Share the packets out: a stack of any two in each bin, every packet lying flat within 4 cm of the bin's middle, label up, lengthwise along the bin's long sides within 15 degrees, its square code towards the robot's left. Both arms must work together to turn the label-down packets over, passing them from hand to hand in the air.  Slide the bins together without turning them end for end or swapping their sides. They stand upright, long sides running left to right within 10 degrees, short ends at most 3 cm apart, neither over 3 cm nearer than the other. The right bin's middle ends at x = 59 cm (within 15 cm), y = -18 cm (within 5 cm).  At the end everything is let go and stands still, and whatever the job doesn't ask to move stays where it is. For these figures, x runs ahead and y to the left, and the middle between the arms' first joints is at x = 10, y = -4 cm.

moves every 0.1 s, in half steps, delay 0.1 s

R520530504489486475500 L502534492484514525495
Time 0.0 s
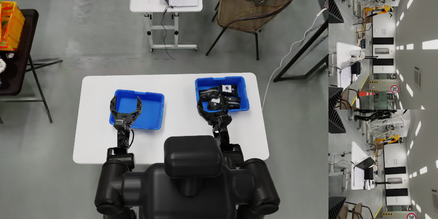C570 R554769367482501598598506518104e578752222 L452761365504489599600501496105e451753220

R537560508476472452500 L503568484471530549500
R554560514474468441492e649480542 L494578478467534558492e361464489
R552554515476468442492e644472555 L496578479467534558494e365458502
R546558514476464440490 L507578479465536558492
R544560514474464441493 L505578478466534556495
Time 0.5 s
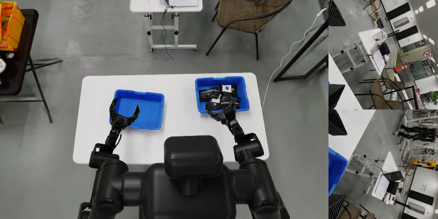C570 R565788368465538586582469548096e601748231 L452782360530528591582541461096e428746221

R550562517474466441492 L504574480467536558492
R549560519476468442494 L504572482467536556494
R548562516474468441492 L505570485467536556492
R545560518473466443495 L505572485467536556494
R549558521473466443493 L507570485469536557492
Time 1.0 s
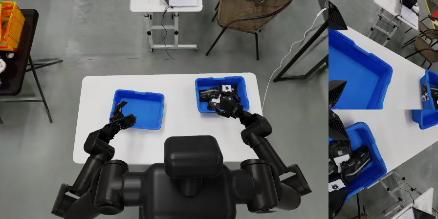C570 R577806370473575560540452578085e618739252 L452803354529571565536555424086e411739235

R551558521473466443495 L505574485467536556494
R542550521478470450492 L507566487471532549492
R535542520483476457494 L506556493477528542495
R523528515488484471500 L503542495483520531500
R510518512492488482500 L505528497488512520500
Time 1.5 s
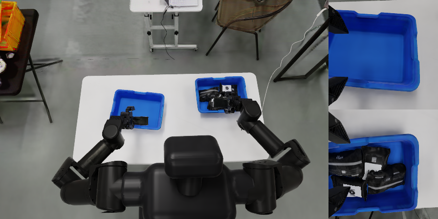C570 R588820372496592539501461592076e619734271 L452819350507592540492540409077e408739254

R507508508496494491500 L502512500494504509500
L501502504
hold
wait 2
R498524481478498499500 L498524481477500503500
R495548464453498498500 L496546460454498506500
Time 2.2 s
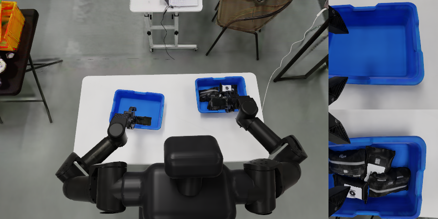C570 R589823370499595530496470595076e615734277 L452823347503595530489530405077e411740260

R496550472453498498500 L497550467454498504500
R496546483462498498500 L498552473460500504500
R498546489476500499500 L496552481475500503500
R497546497490500500500 L498550489489500502500
R498536498 L500538492
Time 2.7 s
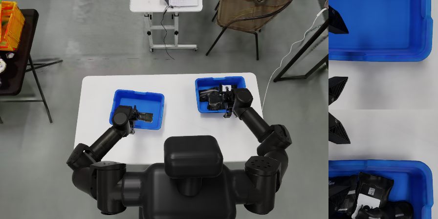C570 R588837365500600501495499600076e606735288 L451836341500600501489501401077e418743269

R499526496 L501526494
R500514500500502500460 L502514498500500500460
R500508500500502500460 L500508498498500500460
R498502502500500500460 L502504498498500500460
R498502502500500500460 L500502500500500500460
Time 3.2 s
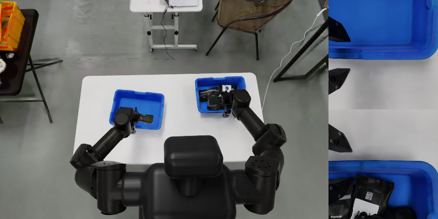C570 R588840364500600500495500600036e602735290 L451840340499600500489500401038e420744270

R500500502500500500464 L502500498500500498463
R500500500500500500477 L500500498500500498475
R500502498500500500483 L501502496498500500483
R500502498500500500483 L501502496498500500483
R500502498500500500483 L501502496500500500483
L499502496
L501502496
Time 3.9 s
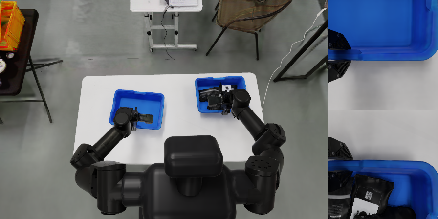C570 R588840364500600500495500600018e602735290 L451840341500600501489501401018e420744270

hold
hold
R484498478 L505500487
R466498456 L511498476498498500490
R457500444 L515498468498496500490
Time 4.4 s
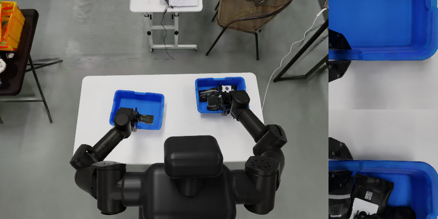C570 R586840361501600501496499600018e604737287 L452840339500600501490501401018e420744269

R455502441498500502490 L517500469
R455502441 L515502468500498500490
R453502441 L515502466500496500490
R453504441 L515502466
R454504439 L517502467498498500490
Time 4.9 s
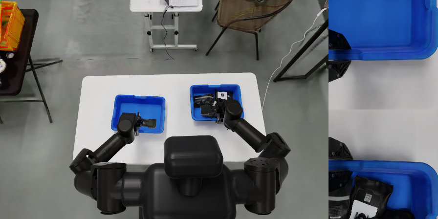C570 R576840348501600501497499600018e607740278 L456839332500600501493501400018e419745264

R454504439498500502490 L517502467
R454504439 L517504467498498500490
R454502439 L518504465
R450502438 L518502465498498500490
R450504438498500502490 L520502463498496500490
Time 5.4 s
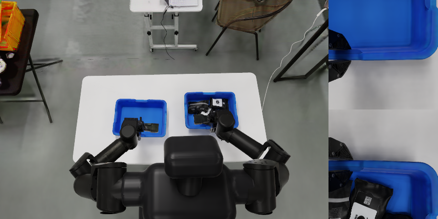C570 R566840335501600501498499600017e607743271 L459839325500600501496501400018e419746260

R450504438 L520504465
R450502436 L520504465
R450502438 L520504465498498500490
R450502438 L520502463
R452502439 L518502463
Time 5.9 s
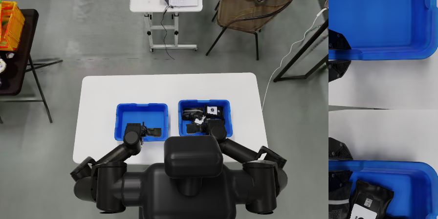C570 R556840322501600502499498600017e605746265 L463839318499600501499501400018e420747256

R456502446 L515504468
R461502451 L512504472
R471502463 L510502480
R478502471 L508502483
R486502481 L504502489
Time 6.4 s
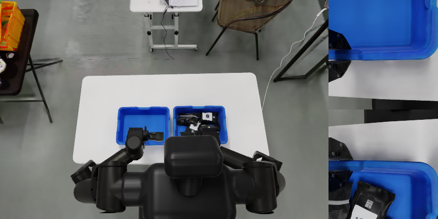C570 R549840314501600502499498600017e603748262 L465839313499600501499501400018e420748253

R489502485 L504502491
R492502490 L504502493
R492502490 L504502493
R492502490 L501502494
R492502490 L501502494
R494502491 L501502494
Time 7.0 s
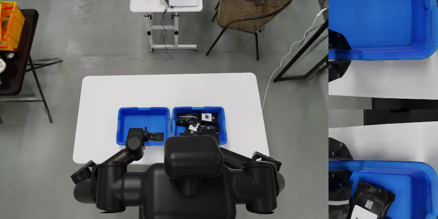C570 R548840313501600501499499600017e602749262 L465839313499600501499501400018e420748253

R494502491 L501502494
R493502492 L501502496
R495502493
R496502491
R495500493498500502539 L500500498500498500539
R495498493498500502539 L500498498500498500539
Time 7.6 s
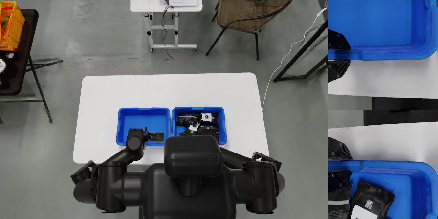C570 R548840312500600501498500600022e602748262 L466840311500600499499499400022e420748253

R493464505500500502533 L498468510502500500532
R491430523504502501514 L497438522504500499514
R478434557510502502511 L494432536506498499505
R465452578512502503508 L489440543506498501500
R451474604516504503515 L484444556506498501512
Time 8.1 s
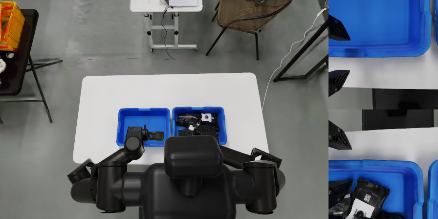C570 R543829317499600501499499600060e600748267 L465830312500600497498497400055e417746255

R442492620517504506511 L482444566506498499511
R436498625517506506516 L479446579506498499518
R438498628517506506512 L475450587506498501513
R446512607513504505515 L473456586506498501519
R460522592512506503510 L477460579504498501514e491478553
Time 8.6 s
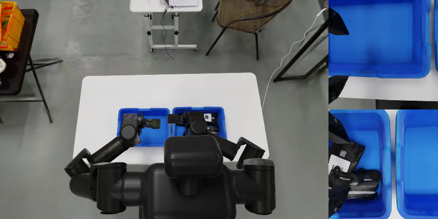C570 R527831344494599514502486599081e585750277 L460819328500600498498498400078e415743263

R477534560508504502506 L481466568504498501514e490476549
R488540538 L479470559506498501509
R502536519 L487478542504498501505
R503522513 L489482532
R504508511 L495488523
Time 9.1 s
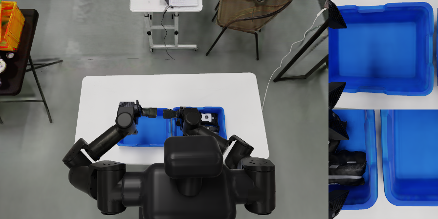C570 R523841351493598516503484599087e575750281 L457814337500600498499498400092e414739271

R504500509e506494509 L499492516e494492509
R504496509e508494510 L499492512e494492507
R507494514 L496492511
R503494513 L498492510
R504494511 L498494510
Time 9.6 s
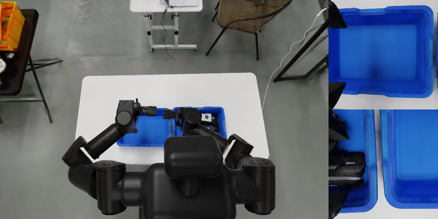C570 R524841351493598516503484599087e575749282 L457813338500600498499498400092e414738272

R504494511 L498494510
R503496507 L498496508
R501498504 L499498504
hold
hold
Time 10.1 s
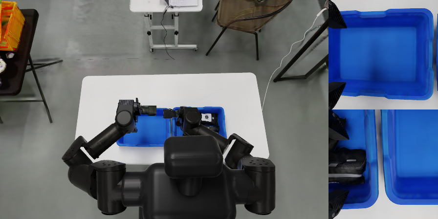C570 R524841353493598517504483598087e575749282 L457813339500600499500499400092e414738273

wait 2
R510510508504510501500
R521518515508518500500
R516534501502512498500
R504544493498504500500
R499544494
R501544494
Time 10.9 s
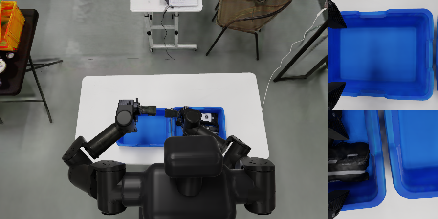C570 R527848356495597522511479597087e572750281 L457813339500600499500499400092e414738273

R501532494e493494513
R501522496e501492515
R503500503502498498460
R503488497500500500460
R499490494500500500460
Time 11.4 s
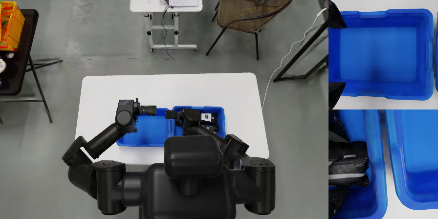C570 R527851355495597522512479597069e571749282 L457813339500600499500499400092e414738273

R499500494500500500460
R499504494498498500460
R499502496498498500460
hold
hold
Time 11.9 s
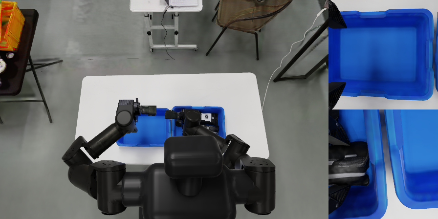C570 R527851355495598521512479597069e573749282 L457813339500600499500499400092e413738272

hold
R500468498 L526488502501500476500
R500436500 L551476501500500451500
R491418502503500513490 L549470502499500447500
R490418500505498524490 L547474502501498449500
R492420488503498542490 L547476500499498447500
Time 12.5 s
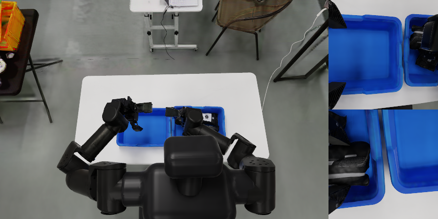C570 R526836354487597522513480597069e582749279 L469807340537593500498501400092e412739266

R488420481502498556490 L549478498497498446500
R496418483504500566490 L549476502499496447500
R494418478503500572490 L551476499499498447500
R501422478503502572490 L549478498497498446500
R499424477503502572490 L551480501498498444500
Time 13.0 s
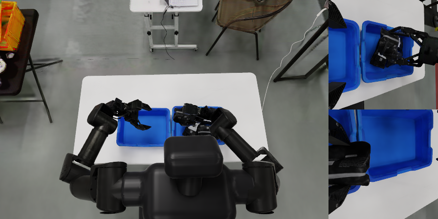C570 R518812349432569523519487597069e600749263 L484799340578563500499501400092e416744261

R499430477501500572490 L551480501497498446500
R497430477501500572490 L551478499497498446500
R494430480501500572490 L551476503497500448500
R490428479503500574490 L548480506498498451500
R489436485502500566490 L540482506499498459500
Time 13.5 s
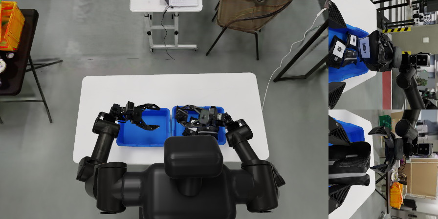C570 R515790343403508521521499598069e597752255 L498792340598519499499501400092e429750264

R488446489500500557490 L532486503497498467500
R490458498500500539490 L521488507499498477500
R492474500501502525490e478504518 L515494505499500485500e513498523
R498484502501502513490e497500514 L505496503501500494500e499494516
R495502497 L502504498
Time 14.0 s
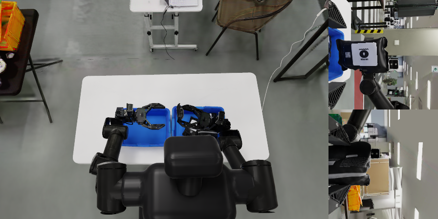C570 R513780341405477521521505598069e586755258 L503789341600500499499500400092e438753269

hold
hold
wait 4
L533506497498492502500
L567512494495486503500
L577510484496494499500
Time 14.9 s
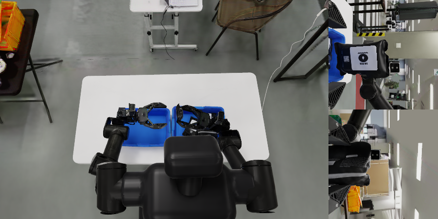C570 R513780341405477521521505598069e586755258 L509790342600502505506499400092e438753268

L570504488498498498500
L549500498
L535498497e501498504
L521500498498500500460e492496507
L511500496500502500460
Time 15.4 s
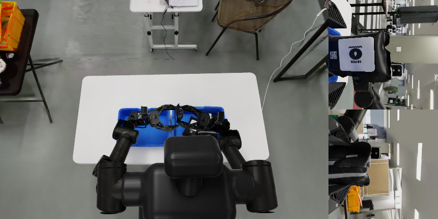C570 R513780341405477521521505598069e586755258 L521791340600502507507498400086e441755265

L504498499500502500460
L504496501500500500460
L504496501500500500460
R498500498 L504496501500500498460
R499500496 L504498499500500498460
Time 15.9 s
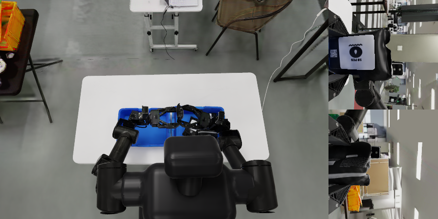C570 R514780342405477522521505598069e586755258 L521791340600502506506498400066e441754266

L504498501
L504496501
L504496501
R500500498500498500522 L502498500
R500500498500498500522
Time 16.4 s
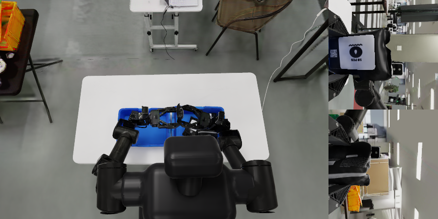C570 R514780341405477521521505598071e588755258 L521791340600502506506498400066e439754265

R533516491500498492519 L467504499500500508490
R568532488497500483508 L429512497499500516490
R581550487495498464500e590472480 L411528497499500533490
R574558487494496450500e605460477 L417538497499502543490
R568564486495494436500 L421544497500504555490
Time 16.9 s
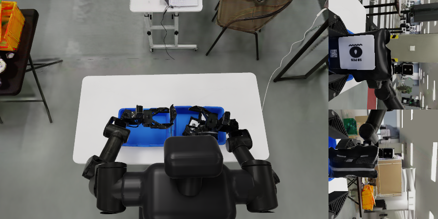C570 R526789339402500519519503598090e600750256 L506796340597523505506499400066e428750263

R562568487495494429500 L425554496498502565490
R560566486493492427500 L428552495500504567490
R558564486493490429500 L428552493500506567490
R556560487493490429495 L429550497500506567490
R555558493495492429495 L433548500500504567490
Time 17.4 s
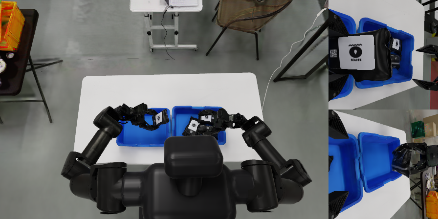C570 R542810335423563511514500599090e620738256 L485813340564576503504500400066e414742264

R552554497497492430495 L433550498498504567490
R550556496495492429500 L433550498498506567490
R546554497494490433500 L434552500498506567490
R539554498493490435500 L441554498499504563490
R531560500495494446500 L447560497499504553490
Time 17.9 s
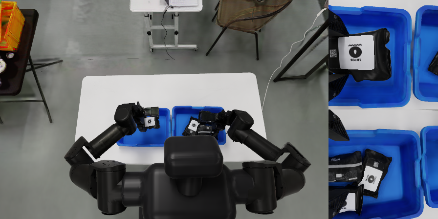C570 R558827333478598502508499600085e618736267 L466826341507600502501501400066e418740275

R522566503497494458500 L456564495497502542490
R518564500498496473500 L468558497496500528490
R510556502499498485500 L482552498497500516490
R507540504499500494500 L487538501500500508490
R503528503 L495526497
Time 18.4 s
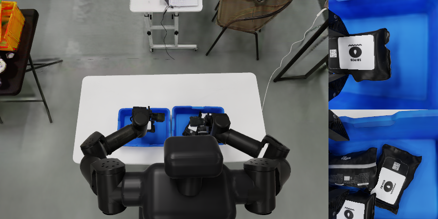C570 R562842333500600500504500600085e608741276 L459840341485599501500501400066e427743281

R503514503 L497514495
R504504501 L497508493
L499504496
L499504496
L499502496
L499502496
L499502496
hold
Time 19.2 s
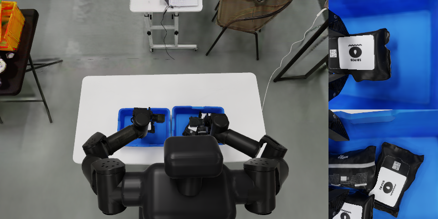C570 R562843333500600500504500600085e606742276 L459842340484599500499500400066e429744281

hold
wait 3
R499516506504498501500 L498516500
R497532514508494500500 L498534498
R497538503 L499538496
R497538497 L501534496
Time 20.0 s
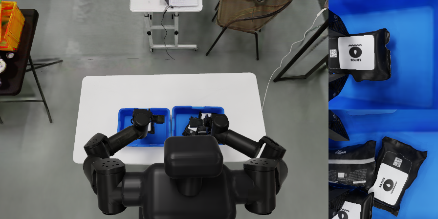C570 R562848335500600504502496600085e605743276 L459847340484599500500500400066e430745281

R497532495 L500524500
R498524498 L502516498
R499508496498500500460 L502508498500498500524
R500494498498500500460 L500502498500498500524
R500492498500500500460 L500500498500500500520
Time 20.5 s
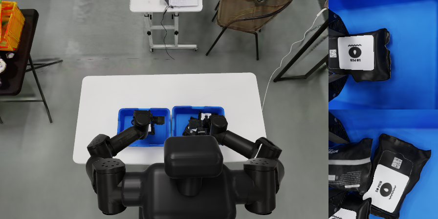C570 R562852335500600503502497600066e602744276 L459850340484599500501500400080e433746281

R500496498500500500460 L502500500500500500508
R500498500500500500460
R500500500500500500460
hold
R500470500 L506468501
R498440500 L510436500
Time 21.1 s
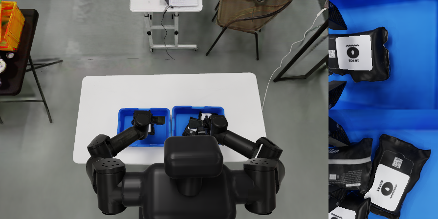C570 R562850334500600503503497600066e605743275 L459848339484599498501499400088e431745280

R486424507502498509490 L523422509503502488500
R478422510503498517490 L531422509503502476500
R465418511502500529490 L541424509502500460500
R451418510502500539490 L553428503502502445500
R438414513503500552490 L554426505502500435500
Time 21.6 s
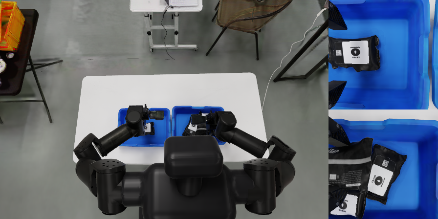C570 R554830335480598503502498600066e614738272 L469829339513599499499499400088e420741276

R430412514502500560490 L556426506503498429500
R432412514501502562490 L554426507501498427500
R432412514503502562490 L550430507501498427500
R434416512501502562490 L545436508501496429500
R434418512501502562490 L550438505499496428500
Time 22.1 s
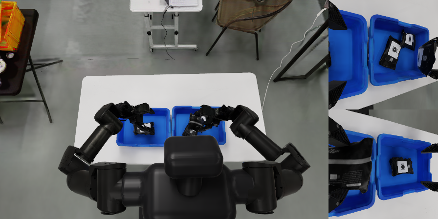C570 R533805338429570503503498600066e618737265 L487809340573568499498500400088e415741266

R430418514499502561490 L554436503499498426505
R428420511499502561490 L554436503499498426505
R436430511501502553490 L548448504497496436505
R445442509499500545490 L543454507498498444500
R461460508500500531490 L531466509500498461500
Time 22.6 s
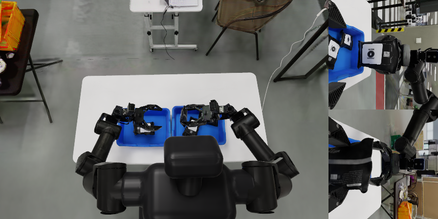C570 R516785340404526503503500600066e610744262 L501792339599511498498500400093e427749268

R474472509502502521490 L520478510499498475500
R487484505500500510490 L507488508501498488500
R493494503 L503496507
R497498503 L499498504
R498498502
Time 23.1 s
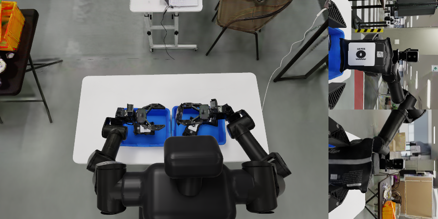C570 R513782341402518504504500600066e606747263 L503789340600500499499500400093e437752271

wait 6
L537506500498498498500
L572512499497496495500
L583510493
L571506495
L552502497
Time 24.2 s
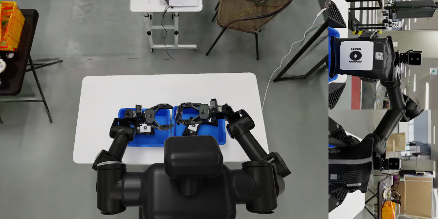C570 R512782341402518503504500600066e605747263 L517791341600498502502499400093e441753271

L540500496
L523500497500500500460
L513498499500500500460e492496507
L507502497498502500460e491496506
L505502497500502502460
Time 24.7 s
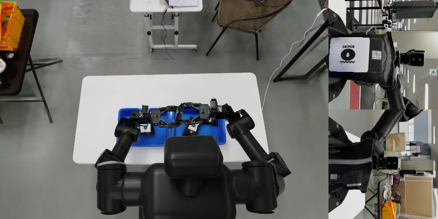C570 R513782341402518504504500600065e605747263 L522790341600497502502499400065e443753271

L505500497500502500460
L505500497500502500460
L505502497500500500460
L505502497
L505500497
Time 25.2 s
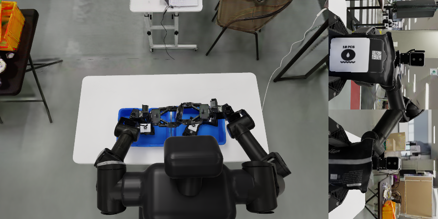C570 R513782341402518504504500600065e605747263 L522790341600498502502499400065e443753272

L505500497
L505500497
R500498500502500502526 L505500497
R502498498502500502526 L505500497
R525500497503498497522 L470506498491498504490
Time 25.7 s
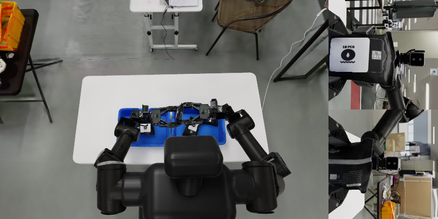C570 R512781341401517503503499600081e606746263 L523790341600498502502499400065e439752270

R551506499504496491509 L433510500482494506490
R555516502507492485500 L418514503466486513490
R545524501510488482500 L428518503453482521490
R536536502516484475500 L439518497441480526490
R531544500519480469500 L445518498435476529490
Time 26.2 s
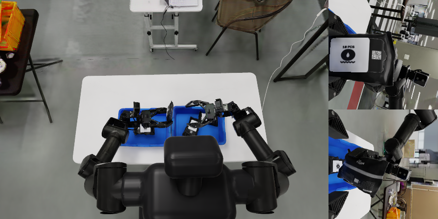C570 R523786339405531495492492599090e609743266 L506796342598516514519464409065e425749263

R524550501520476465500 L448518495433474529490
R522556503520474463500 L447518499430474530490
R520556504522474464500 L447518501430474530490
R518554504522474464500 L445510511432474530490
R518554502522472464500 L446510515433472529490
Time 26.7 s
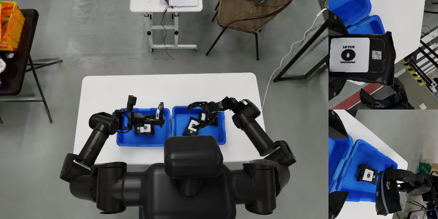C570 R528801338423562483465481592090e609740275 L492804340583554513554427458065e415743263

R516554501522472464500 L449510520435468527490
R516554501522474464500 L455514519442456524490
R516554499522472464500 L462514514444446521490e531512517
R515554499522472464500 L456532503439430526490e509518465
R513552499522472464500 L452542494432412530490
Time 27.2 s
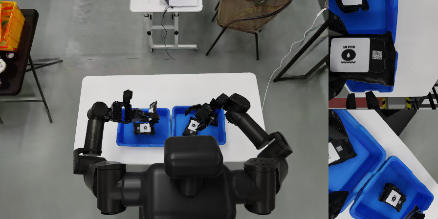C570 R533817338454587483436481575090e606739281 L485807345569572511572430505065e425747269

R513552499522472464500 L451556473425398533490e526544395
R513552499520472463500 L455562452420392532490e545548385
R513554497519474467500 L466558438422394528490e561546398
R509554498518476471500 L479548444433400525490e573540428
R509554498514480474500 L488540461446408523490e580532460
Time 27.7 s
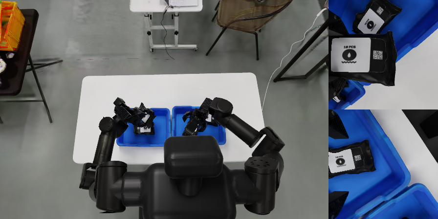C570 R537831338487599494416493554090e601740285 L475819343537592514552468579065e433753256

R507554497510484480500 L493536474454414523490e581524493
R508552500507490485500 L501538486468434518490
R507550497504494489500 L505542497479454514490
R506540501503498495500 L498548500484472509490
R504532501 L502546500491486504490e492496529
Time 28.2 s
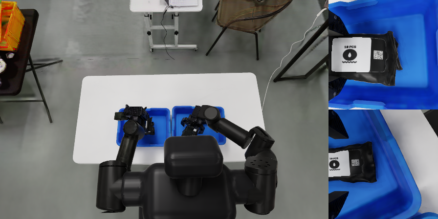C570 R538844337499600500411499546090e594742286 L473830339517599501504499600065e448758255

R506522501 L495536503497492503490e471492522
R504516501 L496526501
R503508503 L498512502
R505504503
R503502503
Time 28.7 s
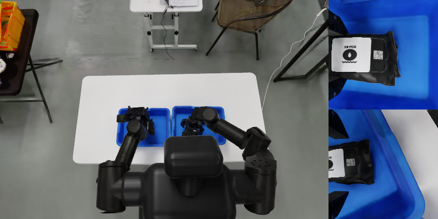C570 R538847337500600500411500546090e592743287 L473836339516599500500500600065e446757259

R504502501
R504502501
R506502501
R504500501
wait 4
R500516498500498500500 L502516498500502500490
R501530496500496500500 L507534497
R501532496 L507538495498504500490
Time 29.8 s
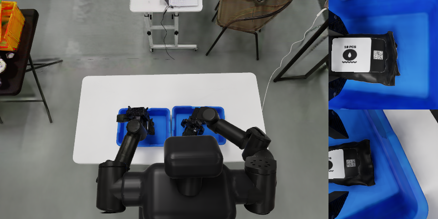C570 R539850337500600500411500545090e591743287 L472839340515599500501499600065e445757259

R498530500 L509534496e477492520
R498522502 L504522499e471490520
R498514500 L494514499
R498498502500498500460 L500506500500502500524
R498484502500498500460 L500500498500500500524
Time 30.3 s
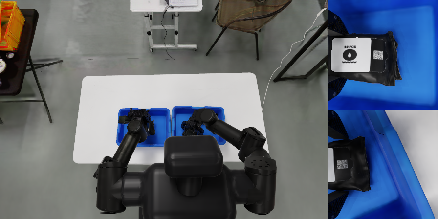C570 R539855337500600500410500544084e588743287 L474844339516599499503500600067e443756262

R498486502500500500460 L500498500500500500520e484494507
R498494502500502500460 L500498500500500500509e484494507
R498498502500500500460
R498498502500500502460
R498498502500500502460
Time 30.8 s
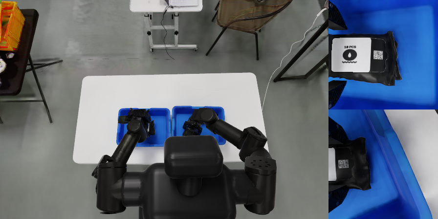C570 R539853337500600499410500544065e589743287 L474844339516599499503500600088e441755263

hold
hold
R471496500 L498474500
R443494500 L494448499
R451460500 L494436501
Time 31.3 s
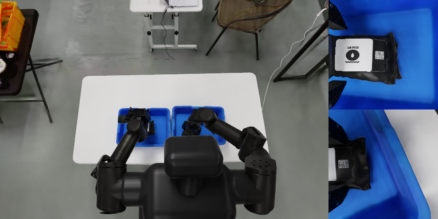C570 R534852337500600499410500544065e589743287 L473838339516599499503500600088e439755263

R480428500 L494432499e463488502
R498426502502510500490 L496430501e459484508
R500438500502520500490 L497426503
R506464493500540502490 L502434502
R511484494500558502490 L500444502
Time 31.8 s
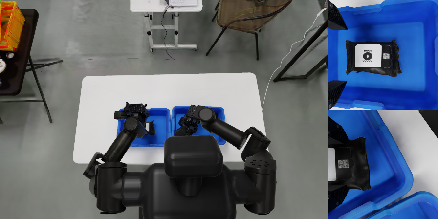C570 R532836339501600501419500559065e591745284 L472821339516599499503501600088e431752264

R517500489498570502490 L500460502e455472529
R515506489498574502490 L499472504e466474527
R513506488499576504490 L502486502
R513506488499576504490 L502496500
R513508488497572503490
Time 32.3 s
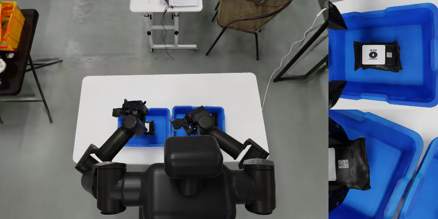C570 R539837339500600501475499597065e588750274 L472815339516599499503500600088e425747268

R510506492498568502490 Le475480519
R506506493498548502490 Le470474524
R500504492498530502490 L495498503
R501504494500514500490e497500503
R499502496e505498505
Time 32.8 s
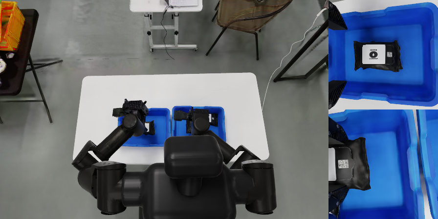C570 R541838337499600500514500599065e581753271 L472815340516599500503500600088e422745270

L498502498
hold
hold
hold
hold
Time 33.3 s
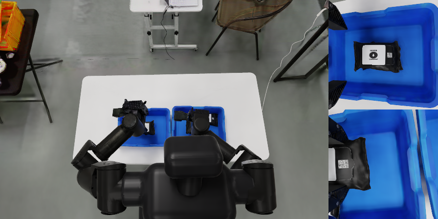C570 R541838337500600500514500599065e581753271 L472815339516599499503500600088e421745270

hold
hold
R498524498
R498548498500498500490
R502558492
R502556492496500501490
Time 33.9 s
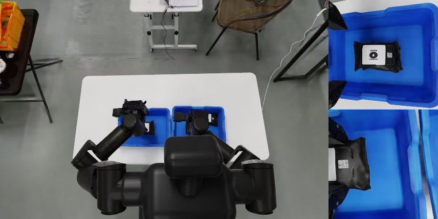C570 R541845338500600501512499599065e580753271 L472815339516599499503500600088e421745270

R501544496e493496515
R502532502e496494520
R504518511
R503514507
R498506502500498500522
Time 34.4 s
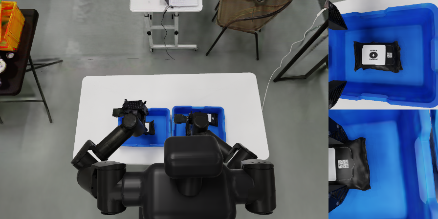C570 R541852338499600500512500599065e578753274 L472815339516599499503500600088e421745270

R500500500500500500522
R500498500500500500519
R500500500500500500508e509496508
Re509496508
R503498503
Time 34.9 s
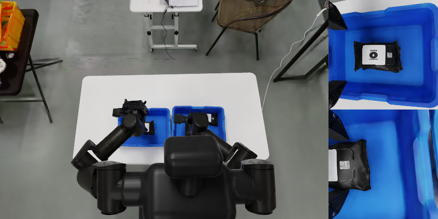C570 R541852338499600500512501599086e578752275 L472815339516599499503500600088e421745270

hold
hold
R499502496
hold
hold
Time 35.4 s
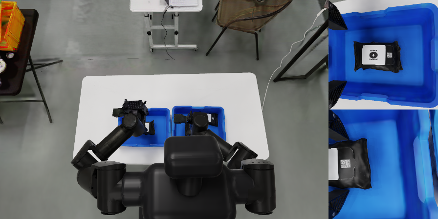C570 R541852338499600500512500599086e579752275 L472815339516599499503500600088e421745270

hold
hold
R500464502
R502428502
R519426518506498499500
R536440530513496499500
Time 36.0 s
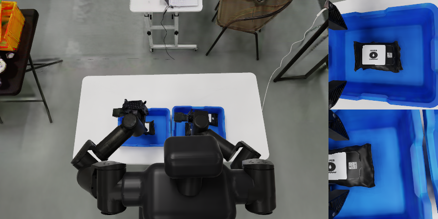C570 R542842339499600500512500599086e584751274 L472815339516599499503500600088e421745270

R569464550517496497493
R591482562521494498493
R599498562521496496490
R591506554519498496493
R559514531511498498500
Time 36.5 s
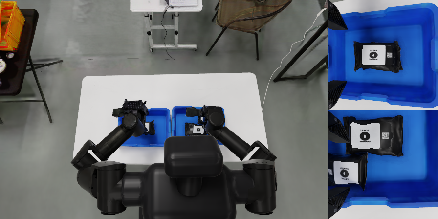C570 R561837354500598519506481598076e596748273 L472815339516599499503500600088e421745270

R538518514
R513512505
R507504504
R501498504
hold
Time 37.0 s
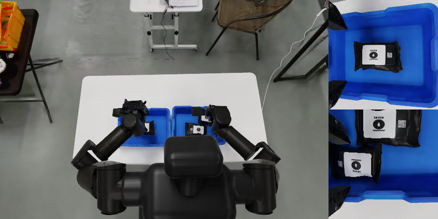C570 R566839356501598520506480598075e598747272 L472815339516599499503500600088e421745270

hold
R502514502502498500500
R503530503
R505540497
R501540496
R498536498
R500532500
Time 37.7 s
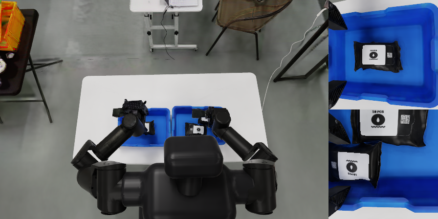C570 R566848356501598521505479598075e596748273 L472815339516599499503500600088e421745270

R500524500
R500516498
R498506498500498500460
R498498498500498500460
R501498496498500500460
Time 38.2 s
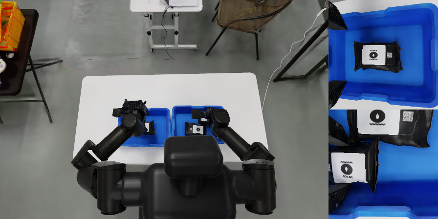C570 R566851357500598521505479598066e594749274 L472815339516599499503500600088e421745270

R501500496498500500460
R500502498500500500460
R500500498500500500460
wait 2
R499474494500496500490
R498444489498494498490
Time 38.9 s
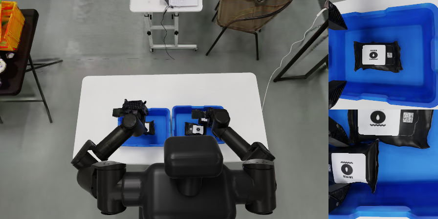C570 R566849355500598520504480598066e596748274 L472815339516599499503500600088e421745270

R492444490499472496490
R484454488497450495490
R486466487493428492490
R483472492494412491490
R485474495492408488490
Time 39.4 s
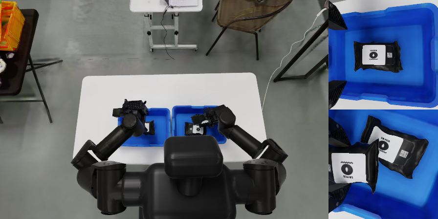C570 R561838351495599514454486588066e606741277 L472815339516599499503500600088e421745270

R488476497492408488490
R487474501492408488490
R487474501494410489490
R481476504495408493490
R477478501495408495490
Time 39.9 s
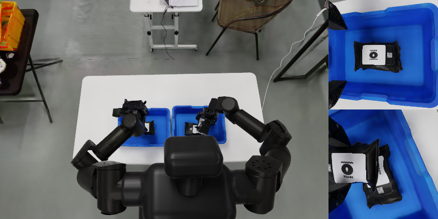C570 R556834346497600502402496521066e605731292 L472815339516599499503500600088e421745270

R477484501498410502490
R474492498498408510490
R478496495497408512490
R477496495497408512490
R475498495499412512490
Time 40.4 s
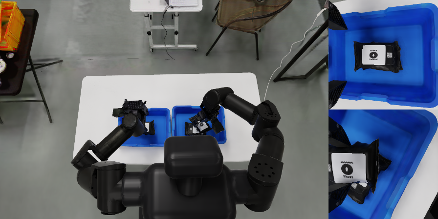C570 R549834343489599493420487441066e596721306 L472815339516599499503500600088e421745270

R485496495501444506490
R488498491499442506490
R479502491497422514490
R477502485497414514490
R490502490500438508490
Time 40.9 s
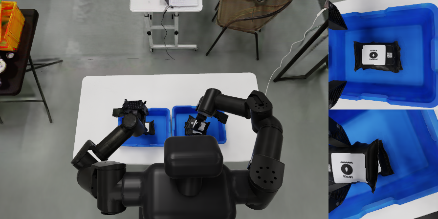C570 R543834340485597482476479405066e593714312 L472815339516599499503500600088e421745270

R495500495501460504490
R498500500500480502490
R498498500500494500490
hold
hold
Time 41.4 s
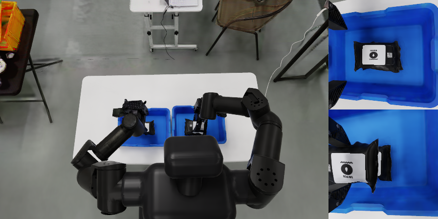C570 R542834339486597480493479402066e590712313 L472815339516599499503500600088e421745270

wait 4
R500520500500502500490
R502540498498504500490
R501544494
R502536492498502500490
R499524494
R501516496
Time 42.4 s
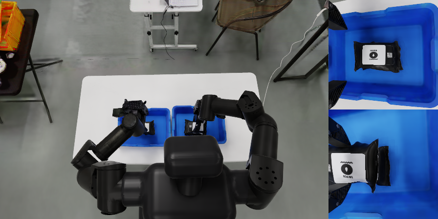C570 R542842340486597480491479403066e588716312 L472815339516599499503500600088e421745270

R498506498500500500522
R499502496500500500522
R499500496500500500518
R500500498500502500507
hold
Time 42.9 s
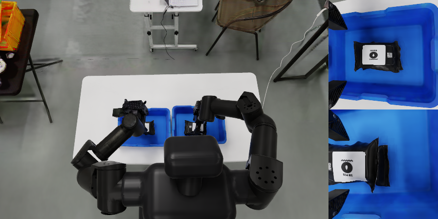C570 R542843339486597481491479403086e588716312 L472815339516599499503500600088e421745270

hold
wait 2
R503468503
R507436508
R506414520
R502406519
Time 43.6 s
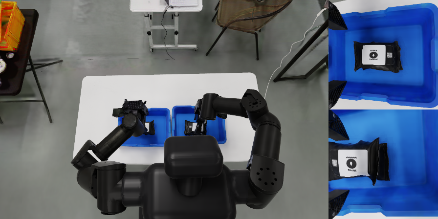C570 R543833339486597479490478403086e592711314 L472815339516599499503500600088e421745270

R501412515
R499422512
R500444508
R500460508
R501480506
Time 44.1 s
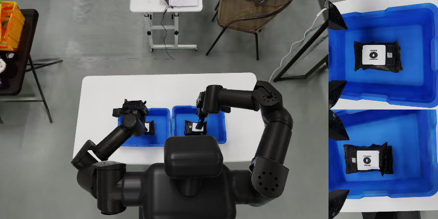C570 R544816340486597480490479403086e598700315 L472815339516599499503500600088e421745270

R499492506
hold
hold
hold
hold
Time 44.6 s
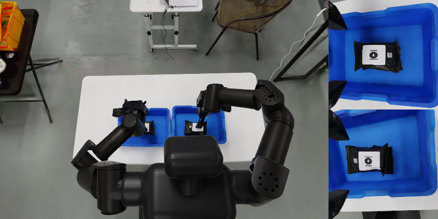C570 R544815341486597480490479403086e598699315 L472815339516599499503500600088e421745270

hold
hold
hold
hold
hold
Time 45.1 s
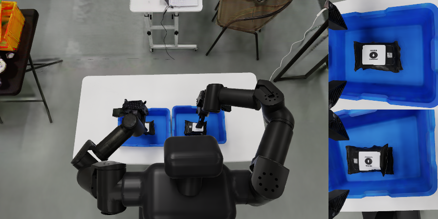C570 R544815341486597480490479403086e598699315 L472815339516599499503500600088e421745270

hold
hold
hold
hold
hold
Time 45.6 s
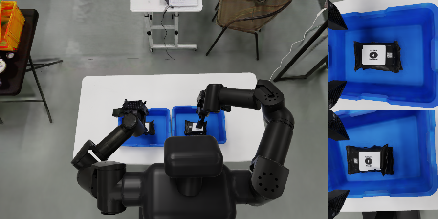C570 R543815341486597480490479403086e598699315 L472815339516599499503500600088e421745270

done
